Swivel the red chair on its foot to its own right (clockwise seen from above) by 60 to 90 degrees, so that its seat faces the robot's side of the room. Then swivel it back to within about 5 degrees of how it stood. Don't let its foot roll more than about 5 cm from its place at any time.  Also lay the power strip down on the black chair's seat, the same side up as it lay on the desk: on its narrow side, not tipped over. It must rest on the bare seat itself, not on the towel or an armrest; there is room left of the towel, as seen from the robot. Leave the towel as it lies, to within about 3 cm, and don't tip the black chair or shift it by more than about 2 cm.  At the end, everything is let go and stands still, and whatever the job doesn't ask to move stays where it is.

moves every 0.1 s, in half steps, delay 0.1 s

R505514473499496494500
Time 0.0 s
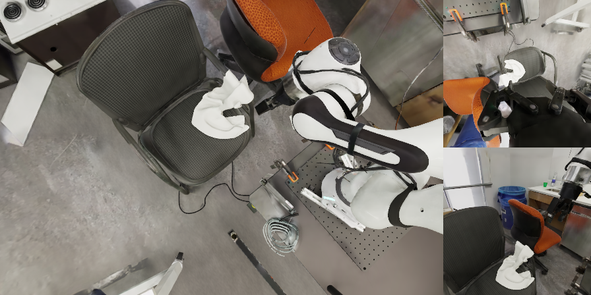C581 R533711314473596496415474454088e626604234

R510530448497492490500
R513542424496488484500
R512534432496490486500
R515532428496492486500
R517532425496492484500
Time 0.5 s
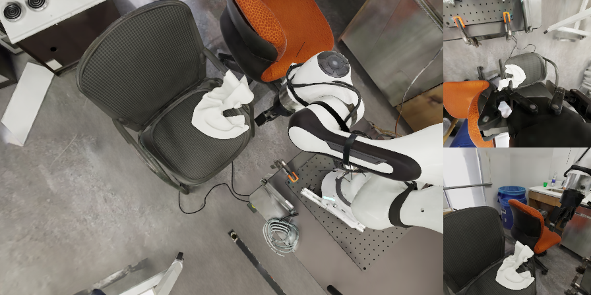C581 R534717305479597492416478450088e626604233

R522536415496490482500
R518526431498492486500
R519528429498492484500
R521530427498492484500
R522536417496490482500
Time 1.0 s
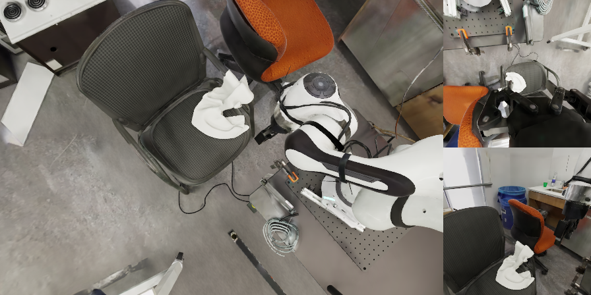C581 R536723294487599489418483445088e626605232

R518528433498492484500
R517530429498492484500
R517532425496492484500
R518540415496492482500
R514532432496494486500
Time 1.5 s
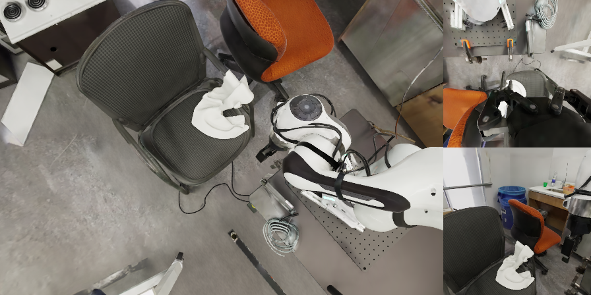C581 R539731280498599487422490439088e627605232

R513534428494494485500
R513538424492494485500
R511544412492492483500
R509536426492496485500
R509542428494496487500
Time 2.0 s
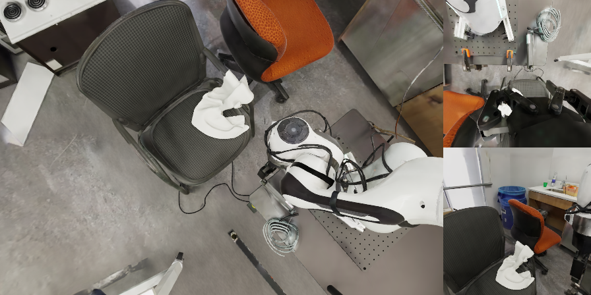C581 R542738268508599485425496433088e625604234

R511546428495498489500e461492511
R511552424495498491500e457490511
R507546439497500492500
R506544449
R505542457
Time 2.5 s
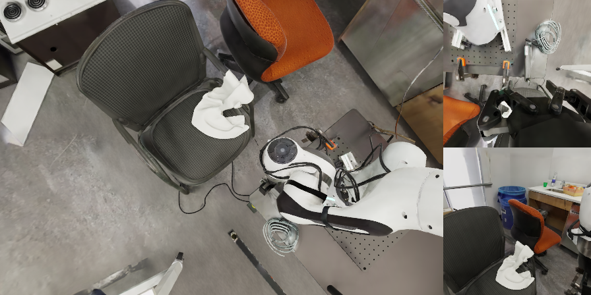C581 R545745257515597483428499431088e620603236

R503538461
R504536465500502500500
R503530471
R501524476
R501522478
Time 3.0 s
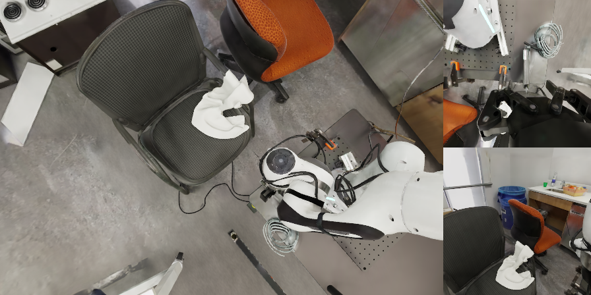C581 R546751251517597483429500430088e615602238

R499520478
R501520478
R502518480
R500514484
R499510488
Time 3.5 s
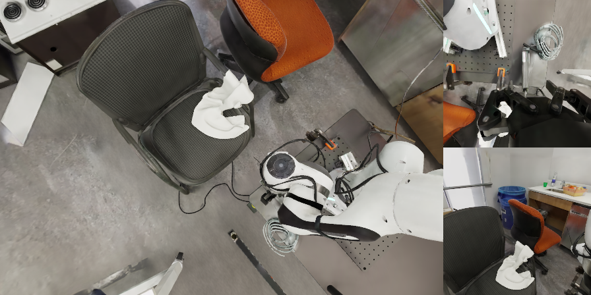C581 R547754248517597483429500429088e612602239

R497506490
R495504493
R495504493
R497504492
R499504494
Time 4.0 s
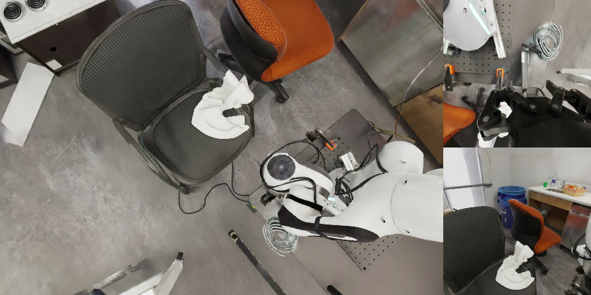C581 R547755247517597483428500430088e612602239

hold
hold
hold
hold
R504520498500498498465
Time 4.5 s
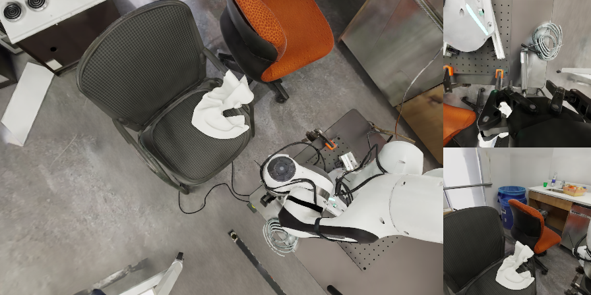C581 R547755247516597483428500431088e610602240

R507540495500498498465
R513560490500498498468
R517572488498496498477
R513556488496496499486
R511552489496494497495
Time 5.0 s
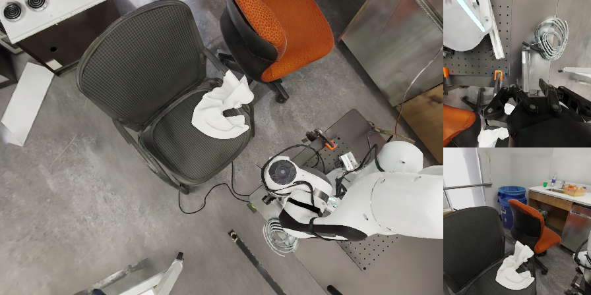C581 R549762246516598484427501431055e602602243

R507548489496494499500
R503540490496494500500
R501538490496494500500
R499534490496494500500
R495528491494494501500
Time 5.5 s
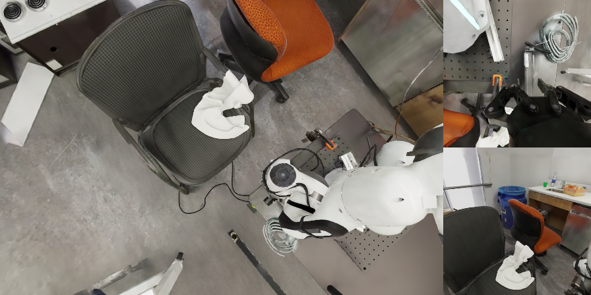C581 R551770245517597485427502431053e590603248

R493526491494494501500
R491520493494494501500
R489518493496494500500
R489520495496494500500
R490518497496494500500
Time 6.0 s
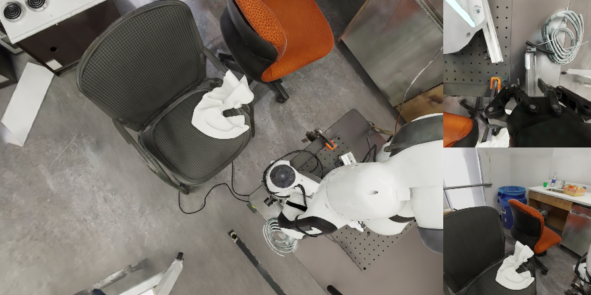C581 R552774244517597484427501431053e583605251

R490514497496494500460
R490510499496494500460
R488506499496494500460
R490504501496494500460
R494502503496494500469
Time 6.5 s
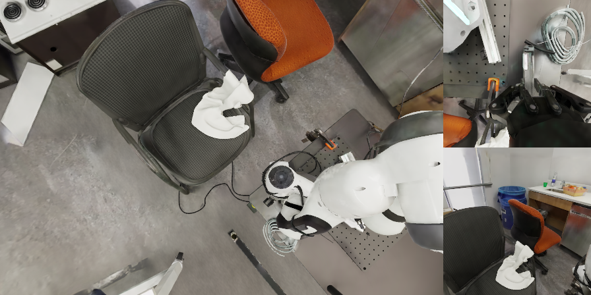C581 R551776243517597484427501431028e579606252

R497502504496494500476
R497502504496494500476
R497502504496494500476
R496502502496494500490
R497502504496494500490
R496502502496494500490
R496502502496494500490
R496502502496494500490
R496502502496494500490
R496502502496494500490
R496502502496494500490
R496502502498494500490
R496502502
R496502502
R496502502
R493470507
R489438509
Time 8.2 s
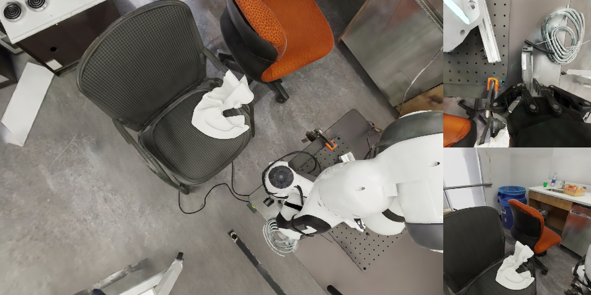C581 R551776243517597484428501431025e580606252

R473408524
R457384540500498502490
R441394562505502505490
R435414575507506505490
R437438580508508503490
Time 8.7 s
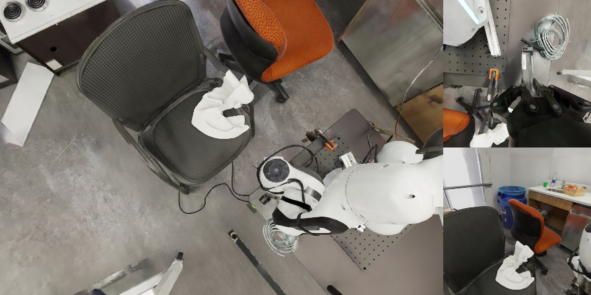C581 R544764247515597482429498429025e593602248

R437458578506508499490
R433470575504510498490
R428476573504510498490
R446484553501508496490
R446494551501508494490
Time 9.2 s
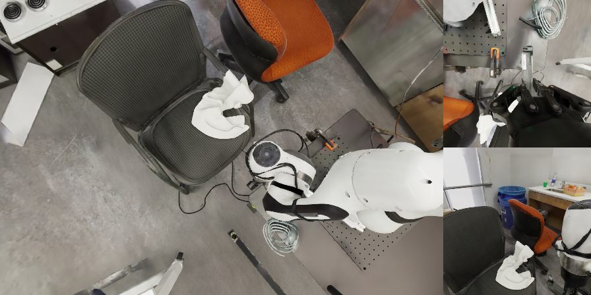C581 R532758260510598486427498432025e595602249

R442502554501506494490
R431506563501506494490
R444504551499506494490
R442516554499506494490
R438526552499506494490
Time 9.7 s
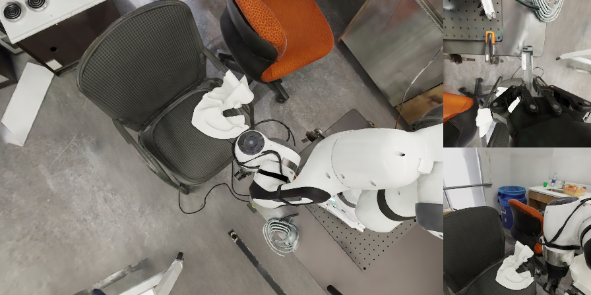C581 R523759267510599487426498433025e588604256

R430534557501506494490
R443526547501506494490
R441534548499506494490
R437542548500506496490
R430550553501504496490
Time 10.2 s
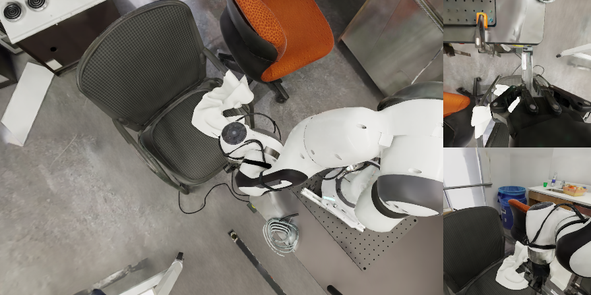C581 R512765274511598485425498434025e576609266

R443538545
R439542546
R435546546501504496490
R428550549
R441538542
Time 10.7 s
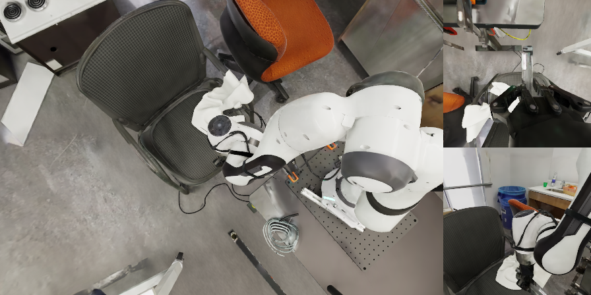C581 R503774280512598483424498435025e566618275

R439542544503504496490
R437544544503504496490
R430546551503502496490
R445534543503502494490
R443538545503502494490
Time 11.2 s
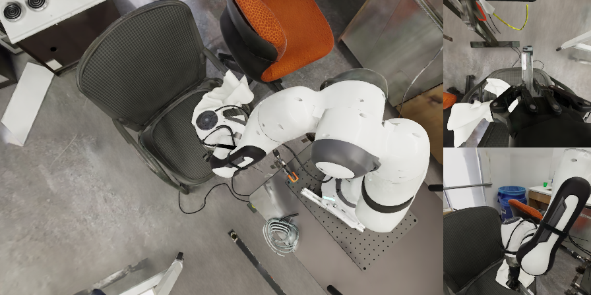C581 R493784285511598482423497436025e556628281

R443542545503502492490
R436548550503502492490
R449534543503500492490
R449542543503500492490
R449548543503500492490
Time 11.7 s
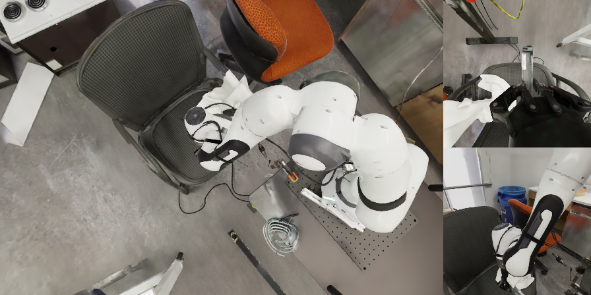C581 R484794290511597481422496437025e549639285

R443556547503500492490
R455540542503500494490
R457548542503500494490
R459554539503500494490
R455564542503498492490
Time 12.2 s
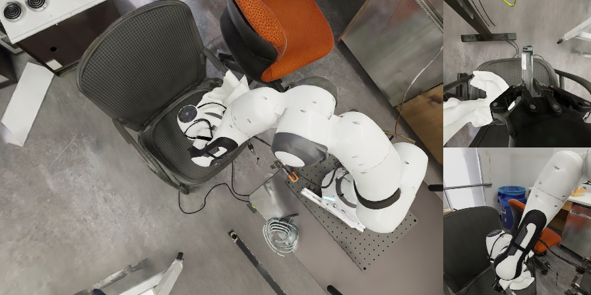C581 R476805294512597480421496438025e543652288

R464546537503498492490
R464554537503498494490
R464560535505496493490
R464568537505496493490
R470550534505496493490
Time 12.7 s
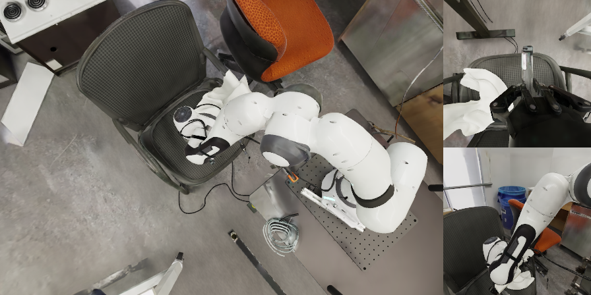C581 R471818297512597479421497439025e539665289

R472556532503496496490
R474562531503496496490
R476566531503496496490
R478552531503496496490
R479548529503496496490
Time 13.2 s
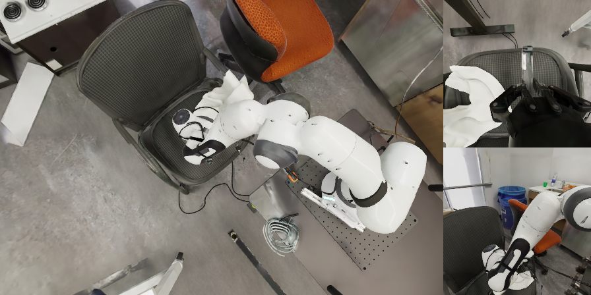C581 R468831298513597479420497440025e537680288

R479538527503496496490
R479530527503494496490
R481524527503494496490
R483516526505494495490
R485510526505496495490
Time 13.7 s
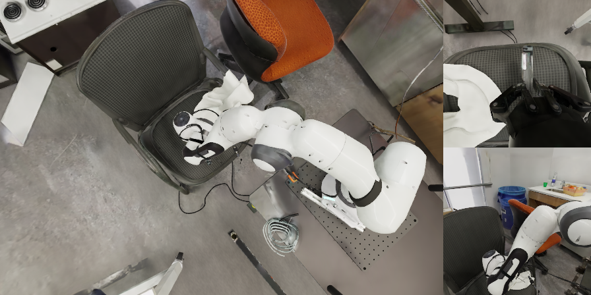C581 R467841298512597479420497440025e536691287

R487506524503496496490
R487504524503496494490
R489502524503496494490
R487502524503496496490
R489496524503496496490
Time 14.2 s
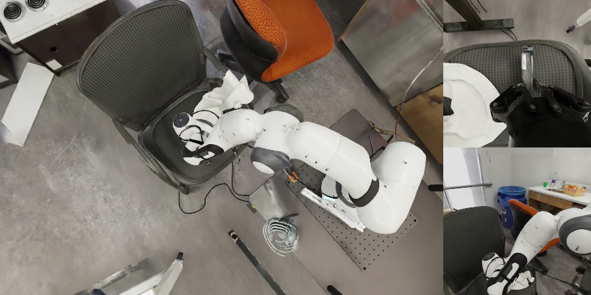C581 R466846299513597479420498440025e537697286

R491490523503496496490
R491486523503496496490
R493482521503494496490
R493480521503494496490
R495480521503494494490
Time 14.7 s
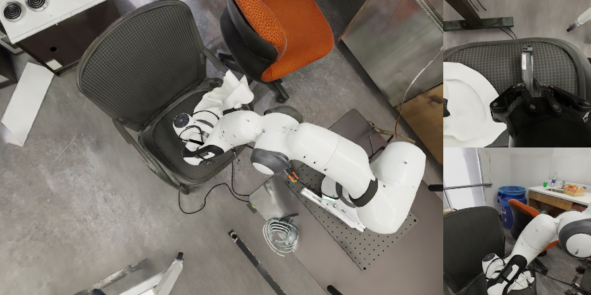C581 R466847299512597479420497440025e537699286

R494482519503496496490
R498486512
R501494506
R504498501
R506498499
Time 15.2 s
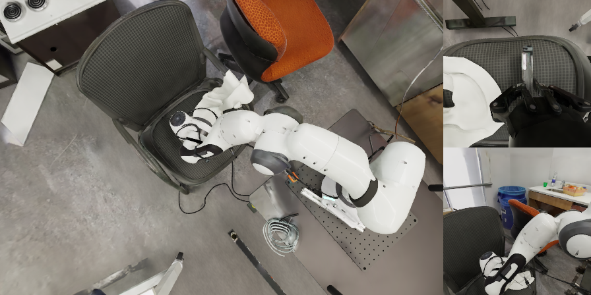C581 R464845302514597481421499438025e537699286

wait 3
R502504498
R502508498
R502514498
R502518498
R502522498
R498526500
R494526501
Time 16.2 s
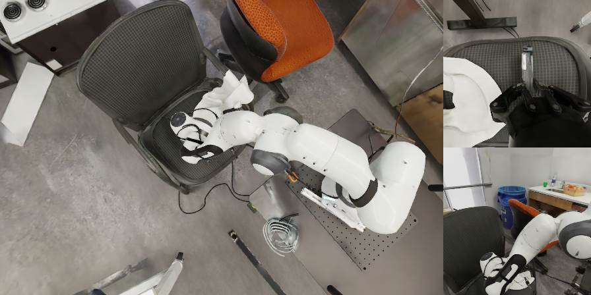C581 R466846301516597481422500438025e537700285

R492528503
R492528503
R492528503
R492530503
R492536503
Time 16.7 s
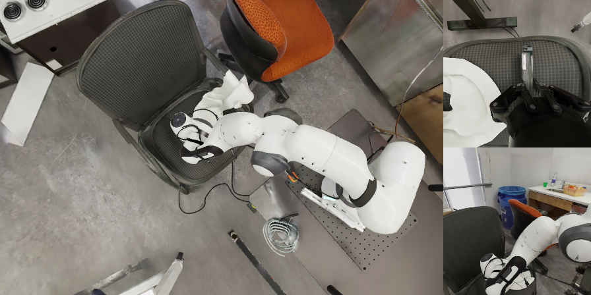C581 R466848301516597481422501438025e537702285

R500500500500500500490
hold
hold
hold
R500500500500500500528
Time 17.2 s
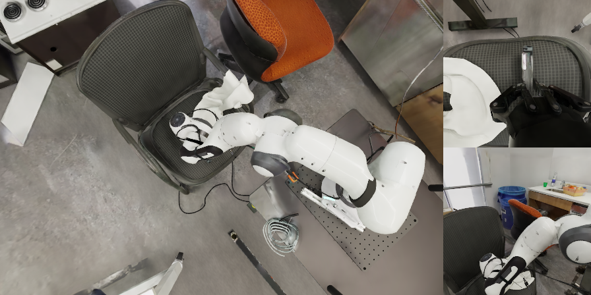C581 R466848301517597480422501438025e537703285

R500500500500500500528
R500500500500500500528
R502502500500500500520
R504502500500500500511
R504504498
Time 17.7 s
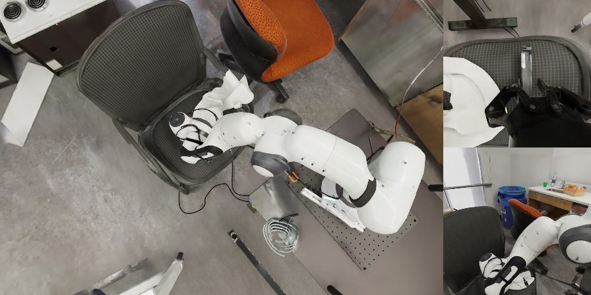C581 R465848302517597481422501438052e537703285

R504504498
hold
hold
hold
hold
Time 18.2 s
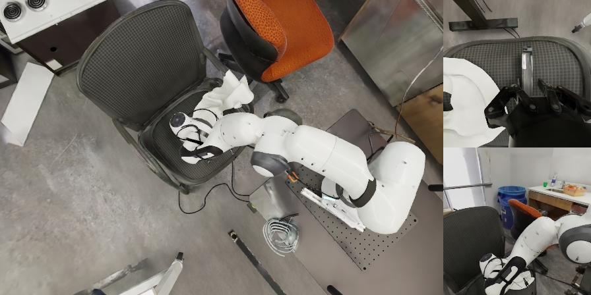C581 R466848301517597481422501437053e537702285

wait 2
R496486500
R496472500
R498442500
R500416500
R504426500
R508446497
R512472497
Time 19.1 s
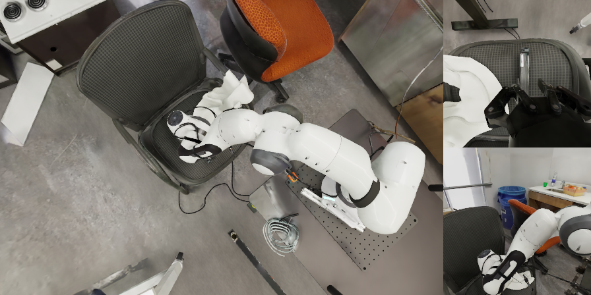C581 R464839302517597482423501436053e536694286

R513490494
R509500495
R504502498
hold
R494496497
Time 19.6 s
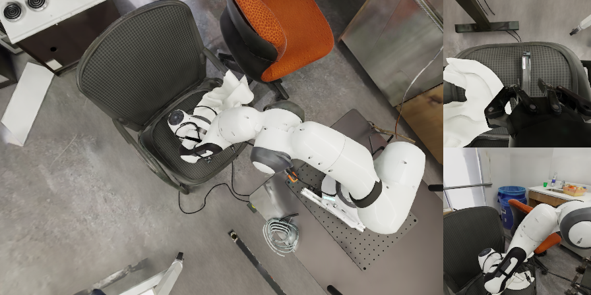C581 R467837302518597482423502437053e536690286

R492494497
R493496495
R496498497
hold
hold
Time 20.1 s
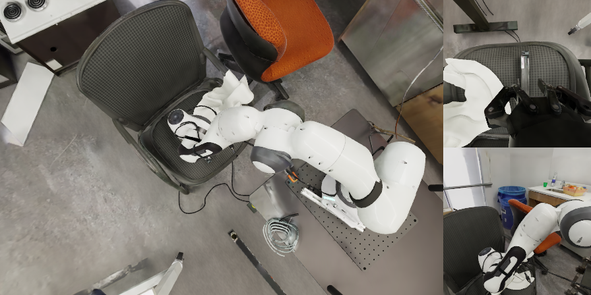C581 R466837301517597481422501438053e536689287

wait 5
R508454501
R519408504502502502500
R527364507
R537332505502504502500
R536364502502504502460
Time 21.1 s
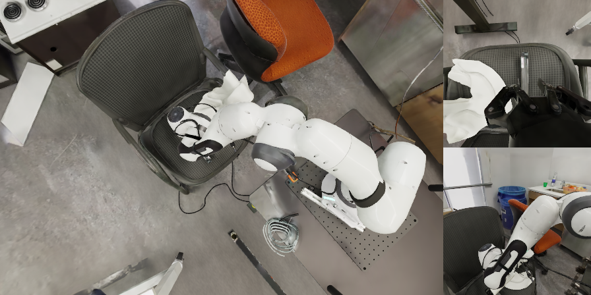C581 R466828303515597481421500438053e536680288

R544362499502504502460
R550364498502504502460
R565358504504504501460
R576348513504506503469
R596354524504508503478
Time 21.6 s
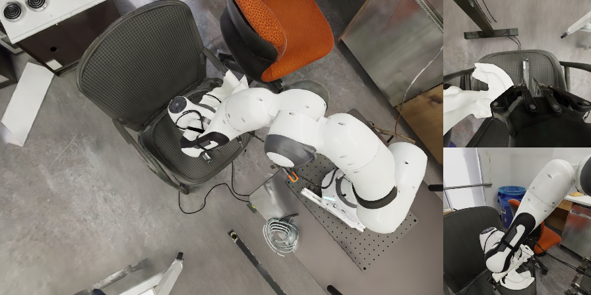C581 R472803304514597482420500440018e542655288

R615364534504508503487
R617396536504508503500
R613422536502506504500
R605444533503504506500
R575464523
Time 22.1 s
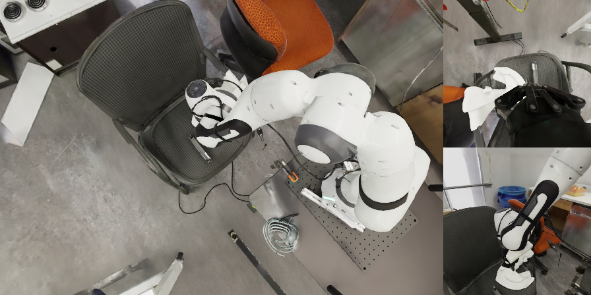C581 R489783311513598483416501446000e555634288

R572472525
R572474531502500504500
R579474539
R565476536503500506500
R567476538503500506500
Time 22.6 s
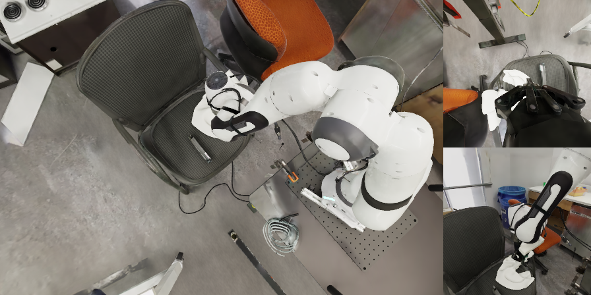C581 R502780316512598483415501448000e562627288

R571474538503500506500
R580474543505500505500
R563476535505500505500
R565476538505500505500
R567474538503500506500
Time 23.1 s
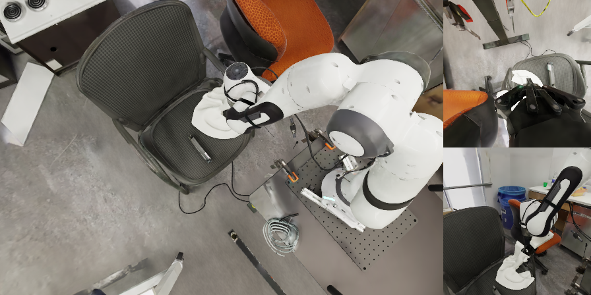C581 R517777323511598483413501451000e569622288

R576474545503500506500
R561478539
R564478542505500505500
R564480544505502505500
R573480551505502505500
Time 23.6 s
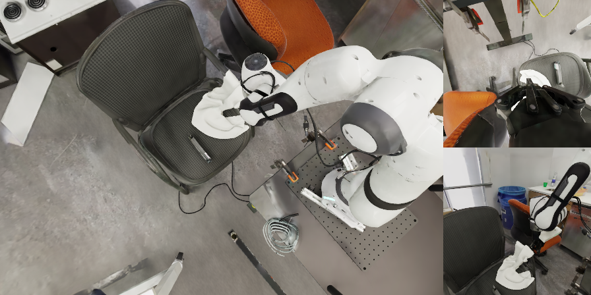C581 R530775329510598484411501454000e576618288

R558482543504502503500
R560482549504502503500
R561482551505502505500
R568484558505502505500
R555486550505500505500
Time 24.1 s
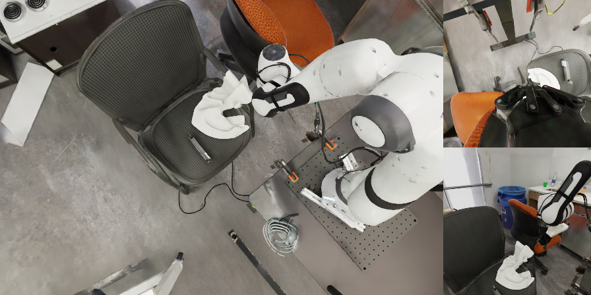C581 R543773336509598484409501458000e581616289

R557486555505502505500
R557488557507502505500
R564490565507504505500
R553490556506502503500
R554492560504504503500
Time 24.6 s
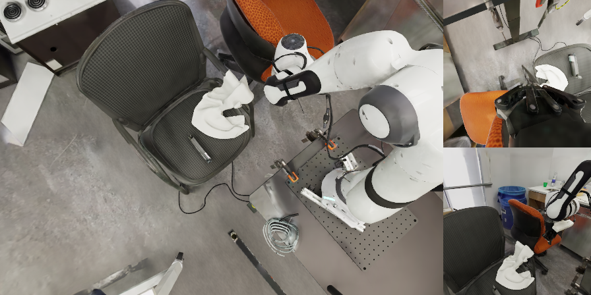C581 R555772345507599485407501463000e585616291

R555492566504504503500
R558494575507504505500
R547494569506502503500
R548500575506504503500
R548504579506504503500
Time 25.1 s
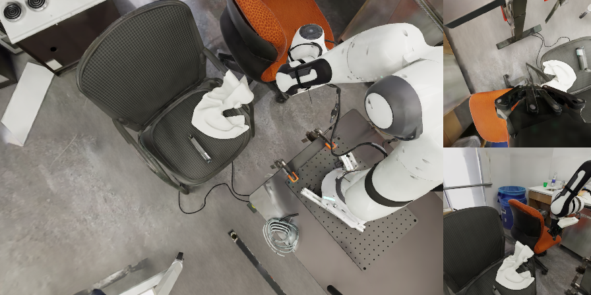C581 R567772354505599487405501468000e589616293

R553508588506506503500
R544510579504504503500
R547514583504504503500
R549516585504504501500
R556518592504506501500
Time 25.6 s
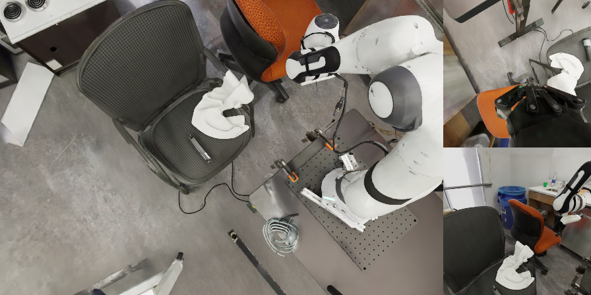C581 R577771364503599489403501475000e592617297

R544516579
R547520583504504501500
R547522585504504501500
R552526592506504501500
R544524581
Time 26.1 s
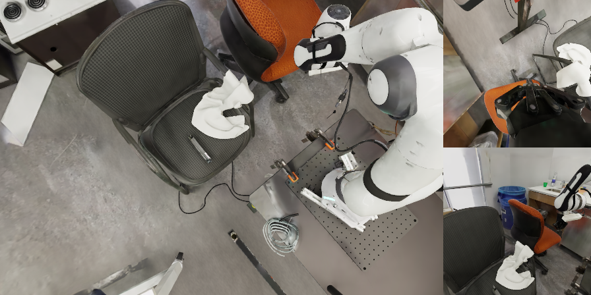C581 R586773375502600491402501481000e595621303

R543530585506502501500
R541538590508504503500
R545544599510504503500
R539540586508502501500
R537548588510502501500
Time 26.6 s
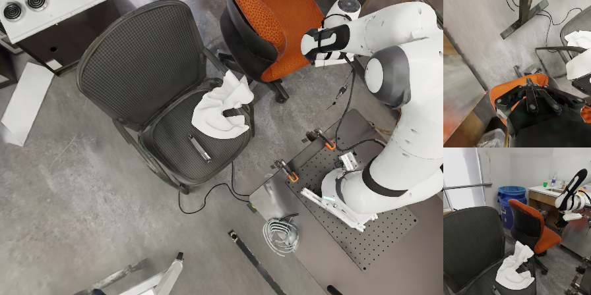C581 R595777386501600494401500487000e597627309

R534554593512502501500
R533560601514502502500
R527552585512500502500
R523560588514500502500
R521566590516502502500
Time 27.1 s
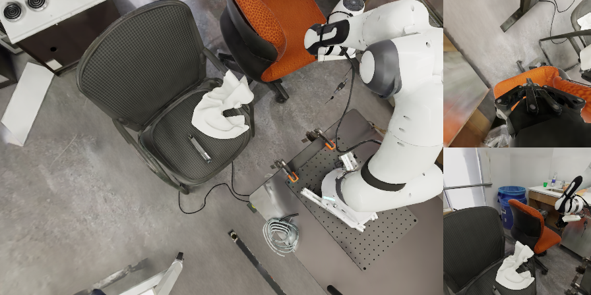C581 R602785396501600499400501492000e599635317

R520572596516502502500
R514562583514500502500
R515568585514500502500
R515570589516500502500
R516576595518500502500
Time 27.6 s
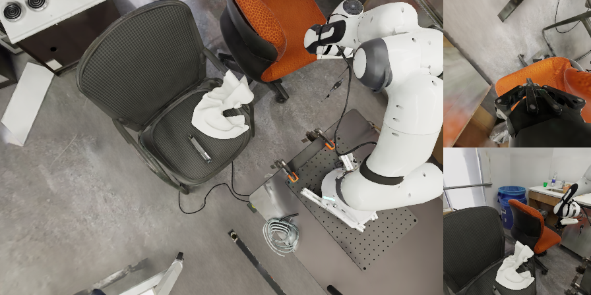C581 R606795406500600506400501497000e601646323

R512566583516498500500
R510574579514498500500
R508580580514498500500
R508588584514500502500
R507576574512498502500
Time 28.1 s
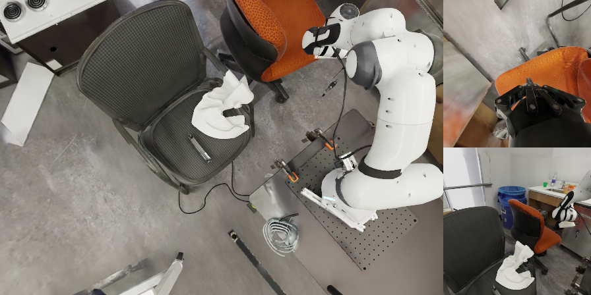C581 R608806416501599512400501500000e602659328

R505582570512498501500
R500588568512498501500
R496592569510498501500
R496582563510498501500
R495578557508498501500
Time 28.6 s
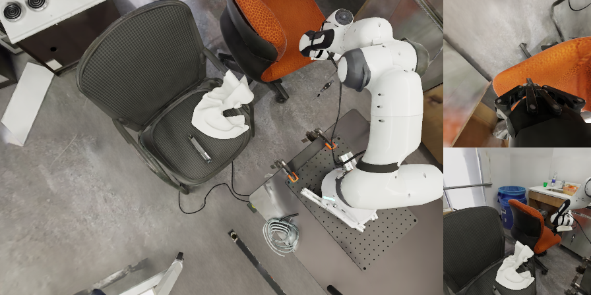C581 R609819422500599515400500501000e603674332

R494570549508498501500
R494560545506498501500
R493552541
R493544537
R494538533
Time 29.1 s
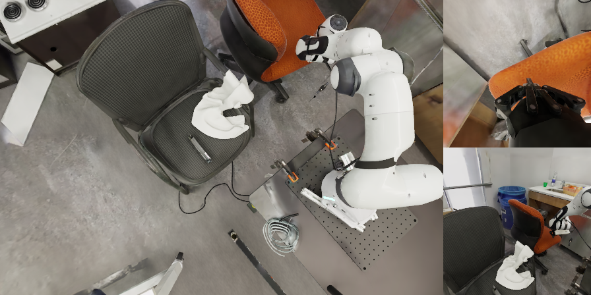C581 R609830427500598518400500500000e604687332

R494534529
R495530527
R495528525
R495528523
R497524521
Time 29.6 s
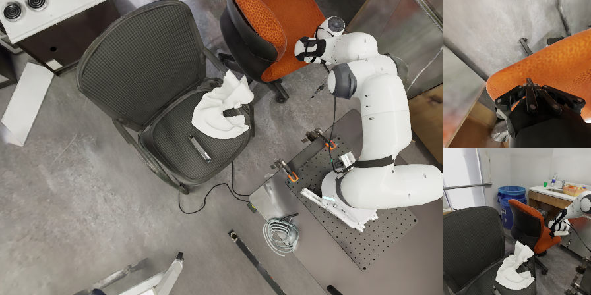C581 R609834428500598518400500500000e604693331

R496518519
R496512519
R498508516
R498506514
R498506514
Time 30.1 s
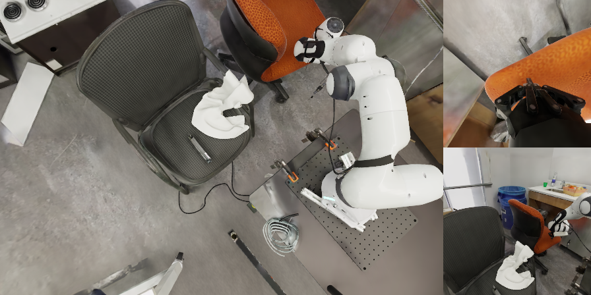C581 R608836429500598519400500500000e604696331

R498506514
R500504514
R501500510
R503498506
R502498504
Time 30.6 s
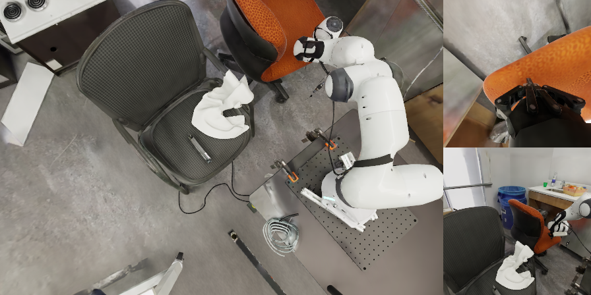C581 R608837431499598519400499500000e604699330

hold
hold
hold
hold
hold
hold
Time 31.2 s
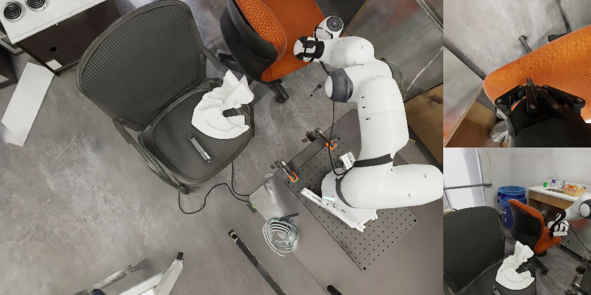C581 R608837432499598519400499500000e605700330

hold
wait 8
R498500502
R497504510502500500500
R497508510
R498512512
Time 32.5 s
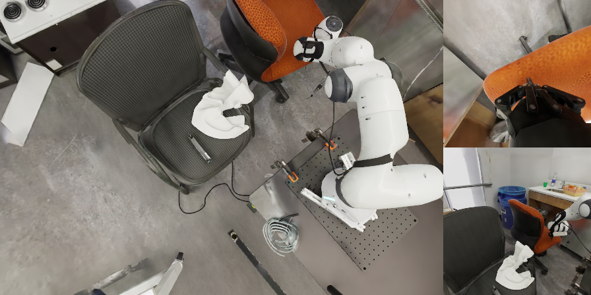C581 R608837431500598519400500500000e604700330

R497514510
R499516510
R499520504
R498522502
R500524498
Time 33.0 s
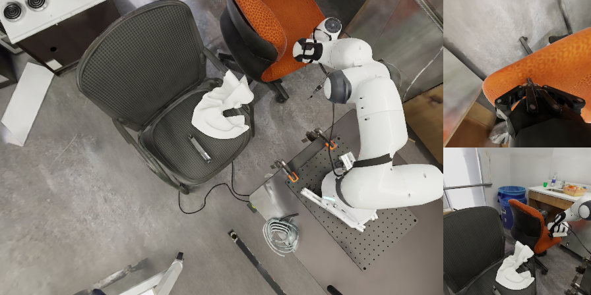C581 R608840430500598518400500500000e604701330

R500526498
R496524500
R494524497
R486526488502498502500
R479528478500496500500
R465530464498494500500
R451530448496492500500
R433528432494490501500
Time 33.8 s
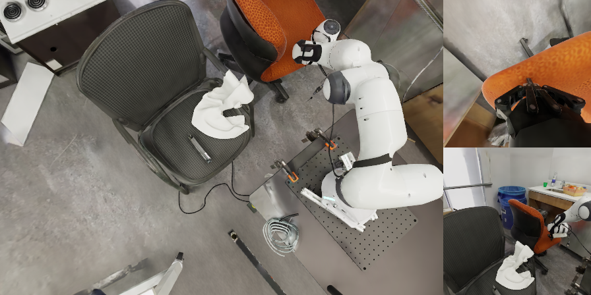C581 R608841429501598517400501499000e604702330

R417528418490488503500
R400528410488486503500
R389526405488484503500
R408524421493486505500
R406524427495486505500
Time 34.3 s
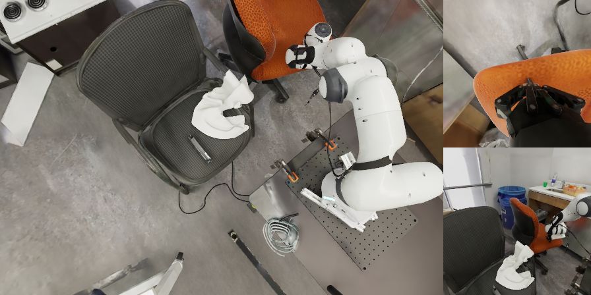C581 R597841420501599512400502492000e598696330

R407522431497486504500
R427522445499488504500
R423520449498486502500
R417520452500484502500
R433522460500486502500
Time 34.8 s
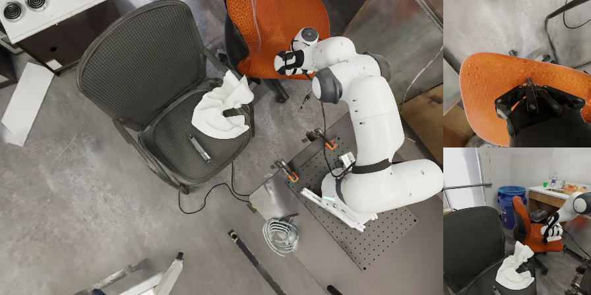C581 R582841412499600509401501484000e590691330

R423522463502486502500
R415522466502484504500
R430524472502486504500
R423524477504486503500
R415526482504486503500
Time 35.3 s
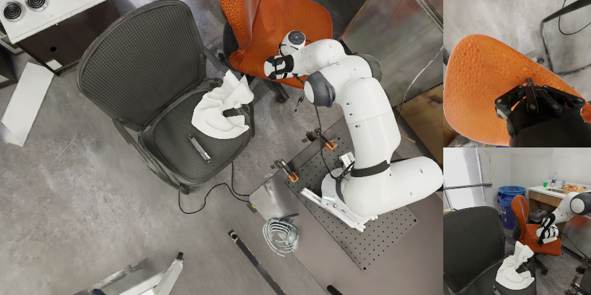C581 R568841408499600509403501475000e584691328

R434528488504490503500
R431532498506490503500
R432534506507490505500
R445536509507492505500
R449538512507492505500
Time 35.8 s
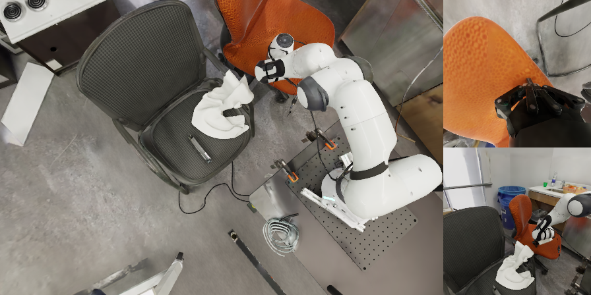C581 R555841407498599510405501468000e579692326

R455538514507494505500
R463538513506494503500
R473538511504496503500
R481538510504496503500
R485540510
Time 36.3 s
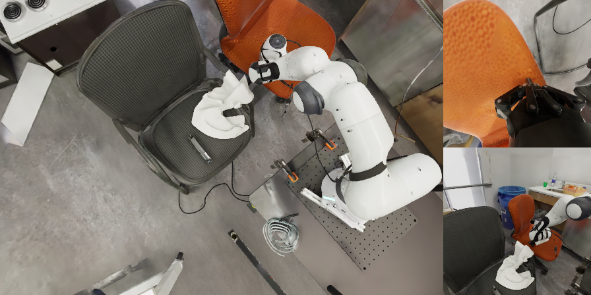C581 R547841409496599513407500464000e576694325

R489540509
R489540509504496501500
R495540507
R495542507
R497540508
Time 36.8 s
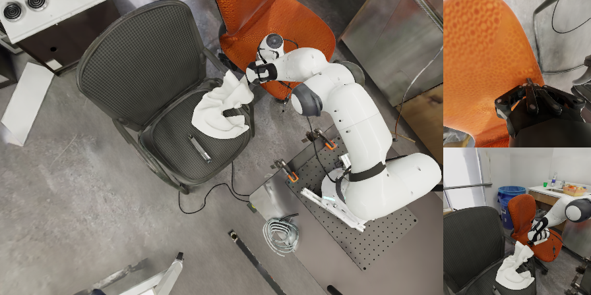C581 R543841410495599513407500463000e575696324

R501540506
R507540505
R510540503
R514540502
R500500500
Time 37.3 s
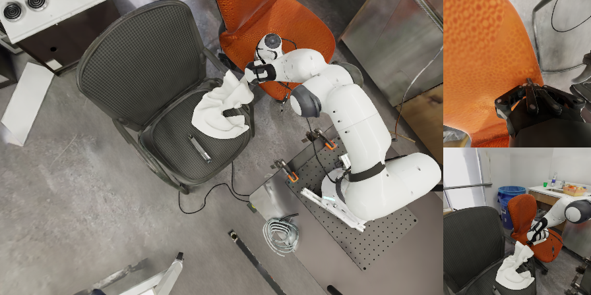C581 R541841410494599514407500462000e575697323

hold
R500498500
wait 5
R503506494500500500500
R505518489498498500500
R510526485
R515536478
R527538474496502500500
R539540471
R558538465494506499500
R576538460492508499500
R594536458490512497500
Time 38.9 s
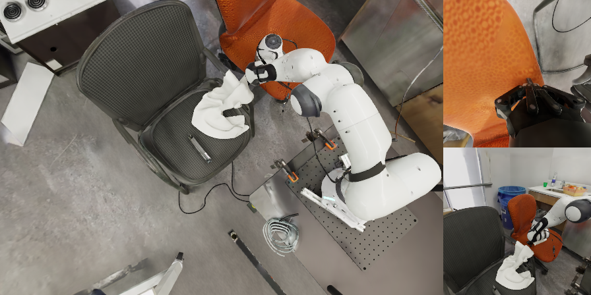C581 R543841410495599514407501463000e575696324

R608536458488514498500
R618534461490516499500
R623534465490518499500
R595532468492512501500
R589530473494512501500
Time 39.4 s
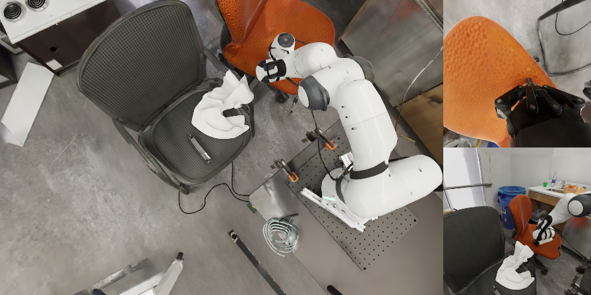C581 R560841408498599510404501471000e581692327

R584530478494514503500
R560530476495510505500
R562530482495512505500
R567530488497514506500
R557530487497512506500
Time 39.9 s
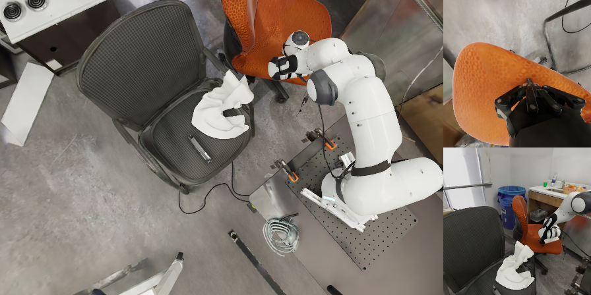C581 R576841409501600509402503479000e587690329

R566532496499512506500
R573534505499514506500
R559536505501510506500
R563538518503512506500
R566542530505512505500
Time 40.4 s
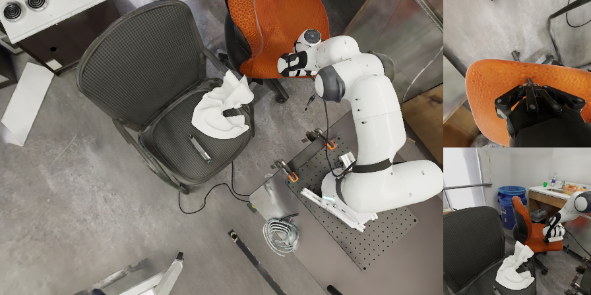C581 R589841411501600510401502488000e593690330

R548544526505508505500
R547544535505508505500
R543546535505508507500
R532546530503506508500
R526546529503504508500
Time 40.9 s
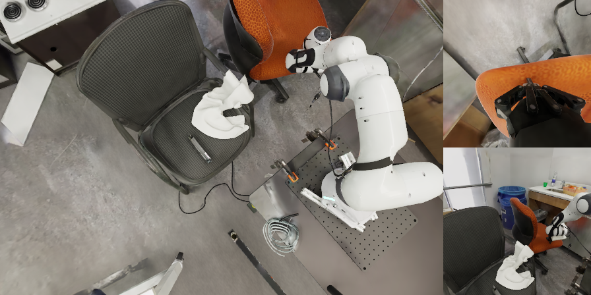C581 R600841418502599513400503495000e599693331

R519546524503504508500
R513546521503502508500
R504546514501502508500
R499548508501502508500
R497548506499502508500
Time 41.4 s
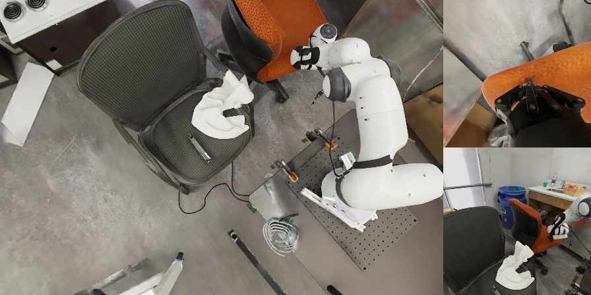C581 R607841424503599517400504498000e602697331

R495546505499502508500
R495546505499502508500
R490546499499502508500
R490546499499502508500
R488548498499502510500
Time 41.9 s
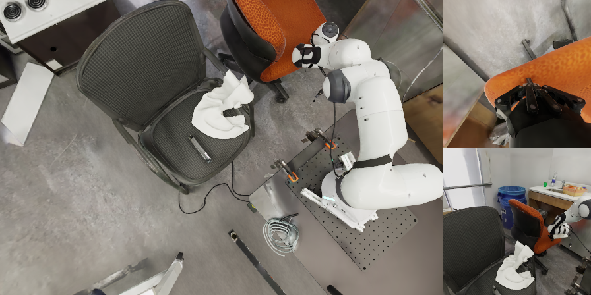C581 R609841427504598518400504499000e603700330

R485548496499502510500
R483548492499502510500
R480548488497500510500
R478546487497500508500
R500500500500500500500
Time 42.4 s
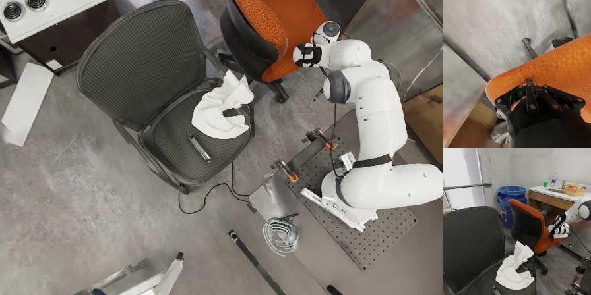C581 R610841428504598519400504499000e604701330

hold
hold
hold
hold
hold
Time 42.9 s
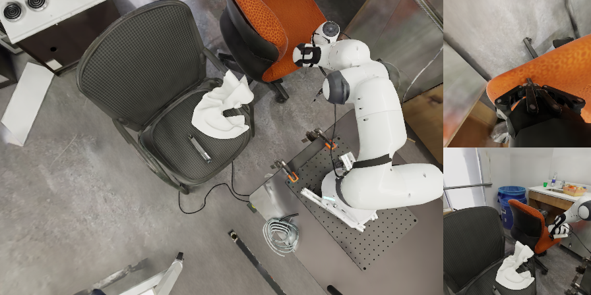C581 R610841428505598519400505499000e603701330

hold
hold
hold
hold
R498484500
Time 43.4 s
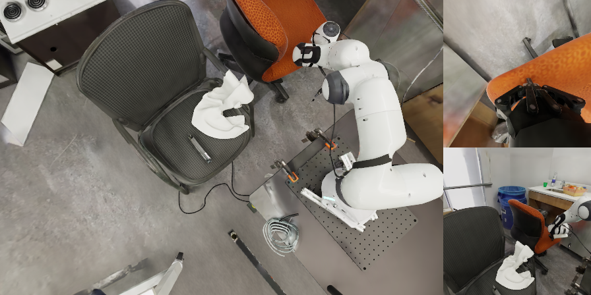C581 R610841428504598519400504500000e603701330

R498468500
R503438494500500500540
R509408489500500500540
R518376480500500500540
R524358467500500502540
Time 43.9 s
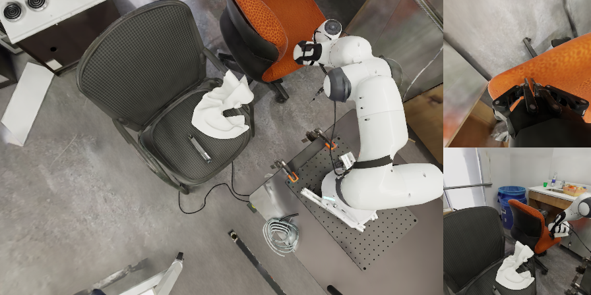C581 R611837428504598519400505499012e602697331

R529346456498500502540
R530344446498500502540
R520382453498500502540
R509422461498500502540
R499460472500500502534
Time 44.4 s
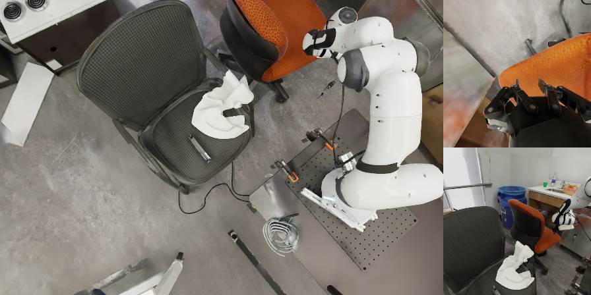C581 R616815425505598519400505500054e603672331

R496484482500500502525
R495492493502498502517
R494492501504498501508
R495488505
R497488504
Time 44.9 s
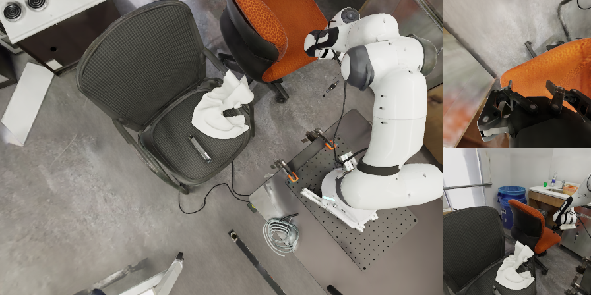C581 R616811421505598518400505499088e603666330

R500490504
R502494502
hold
hold
R500504500
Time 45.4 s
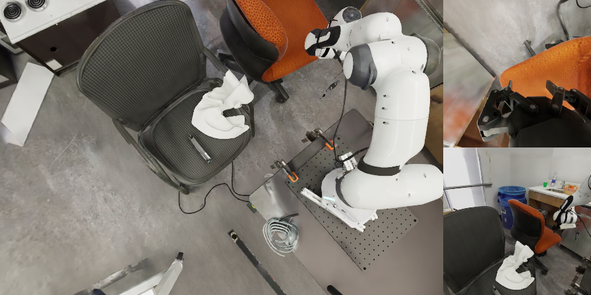C581 R616809421504598519400504500088e604664330

R500504500
hold
hold
hold
hold
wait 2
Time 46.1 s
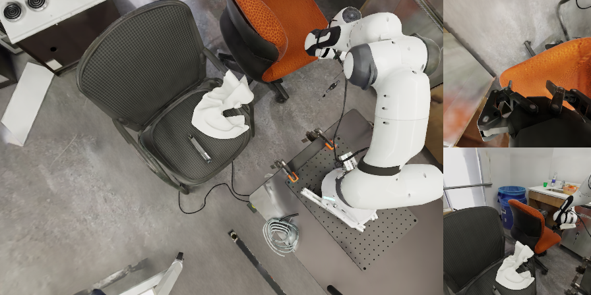C581 R616810421504598519400504499088e604664330

hold
hold
hold
hold
hold
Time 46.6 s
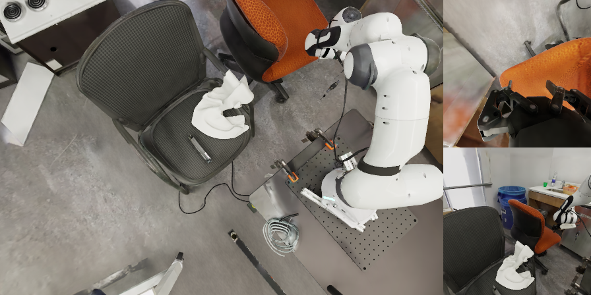C581 R616810421504598519400504499088e604664330

hold
hold
hold
hold
hold
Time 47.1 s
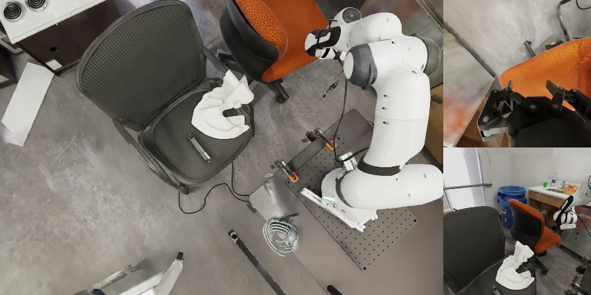C581 R616810421504598519400504499088e604665330

R500500504
hold
hold
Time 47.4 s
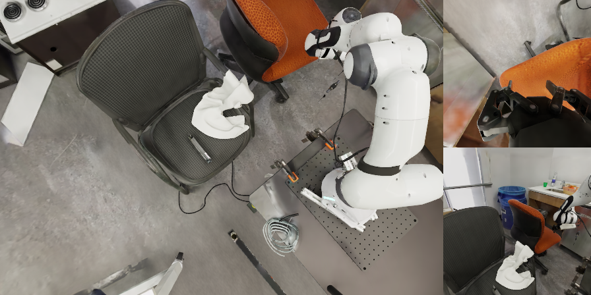C581 R616810421504598519400504499088e604665330

done
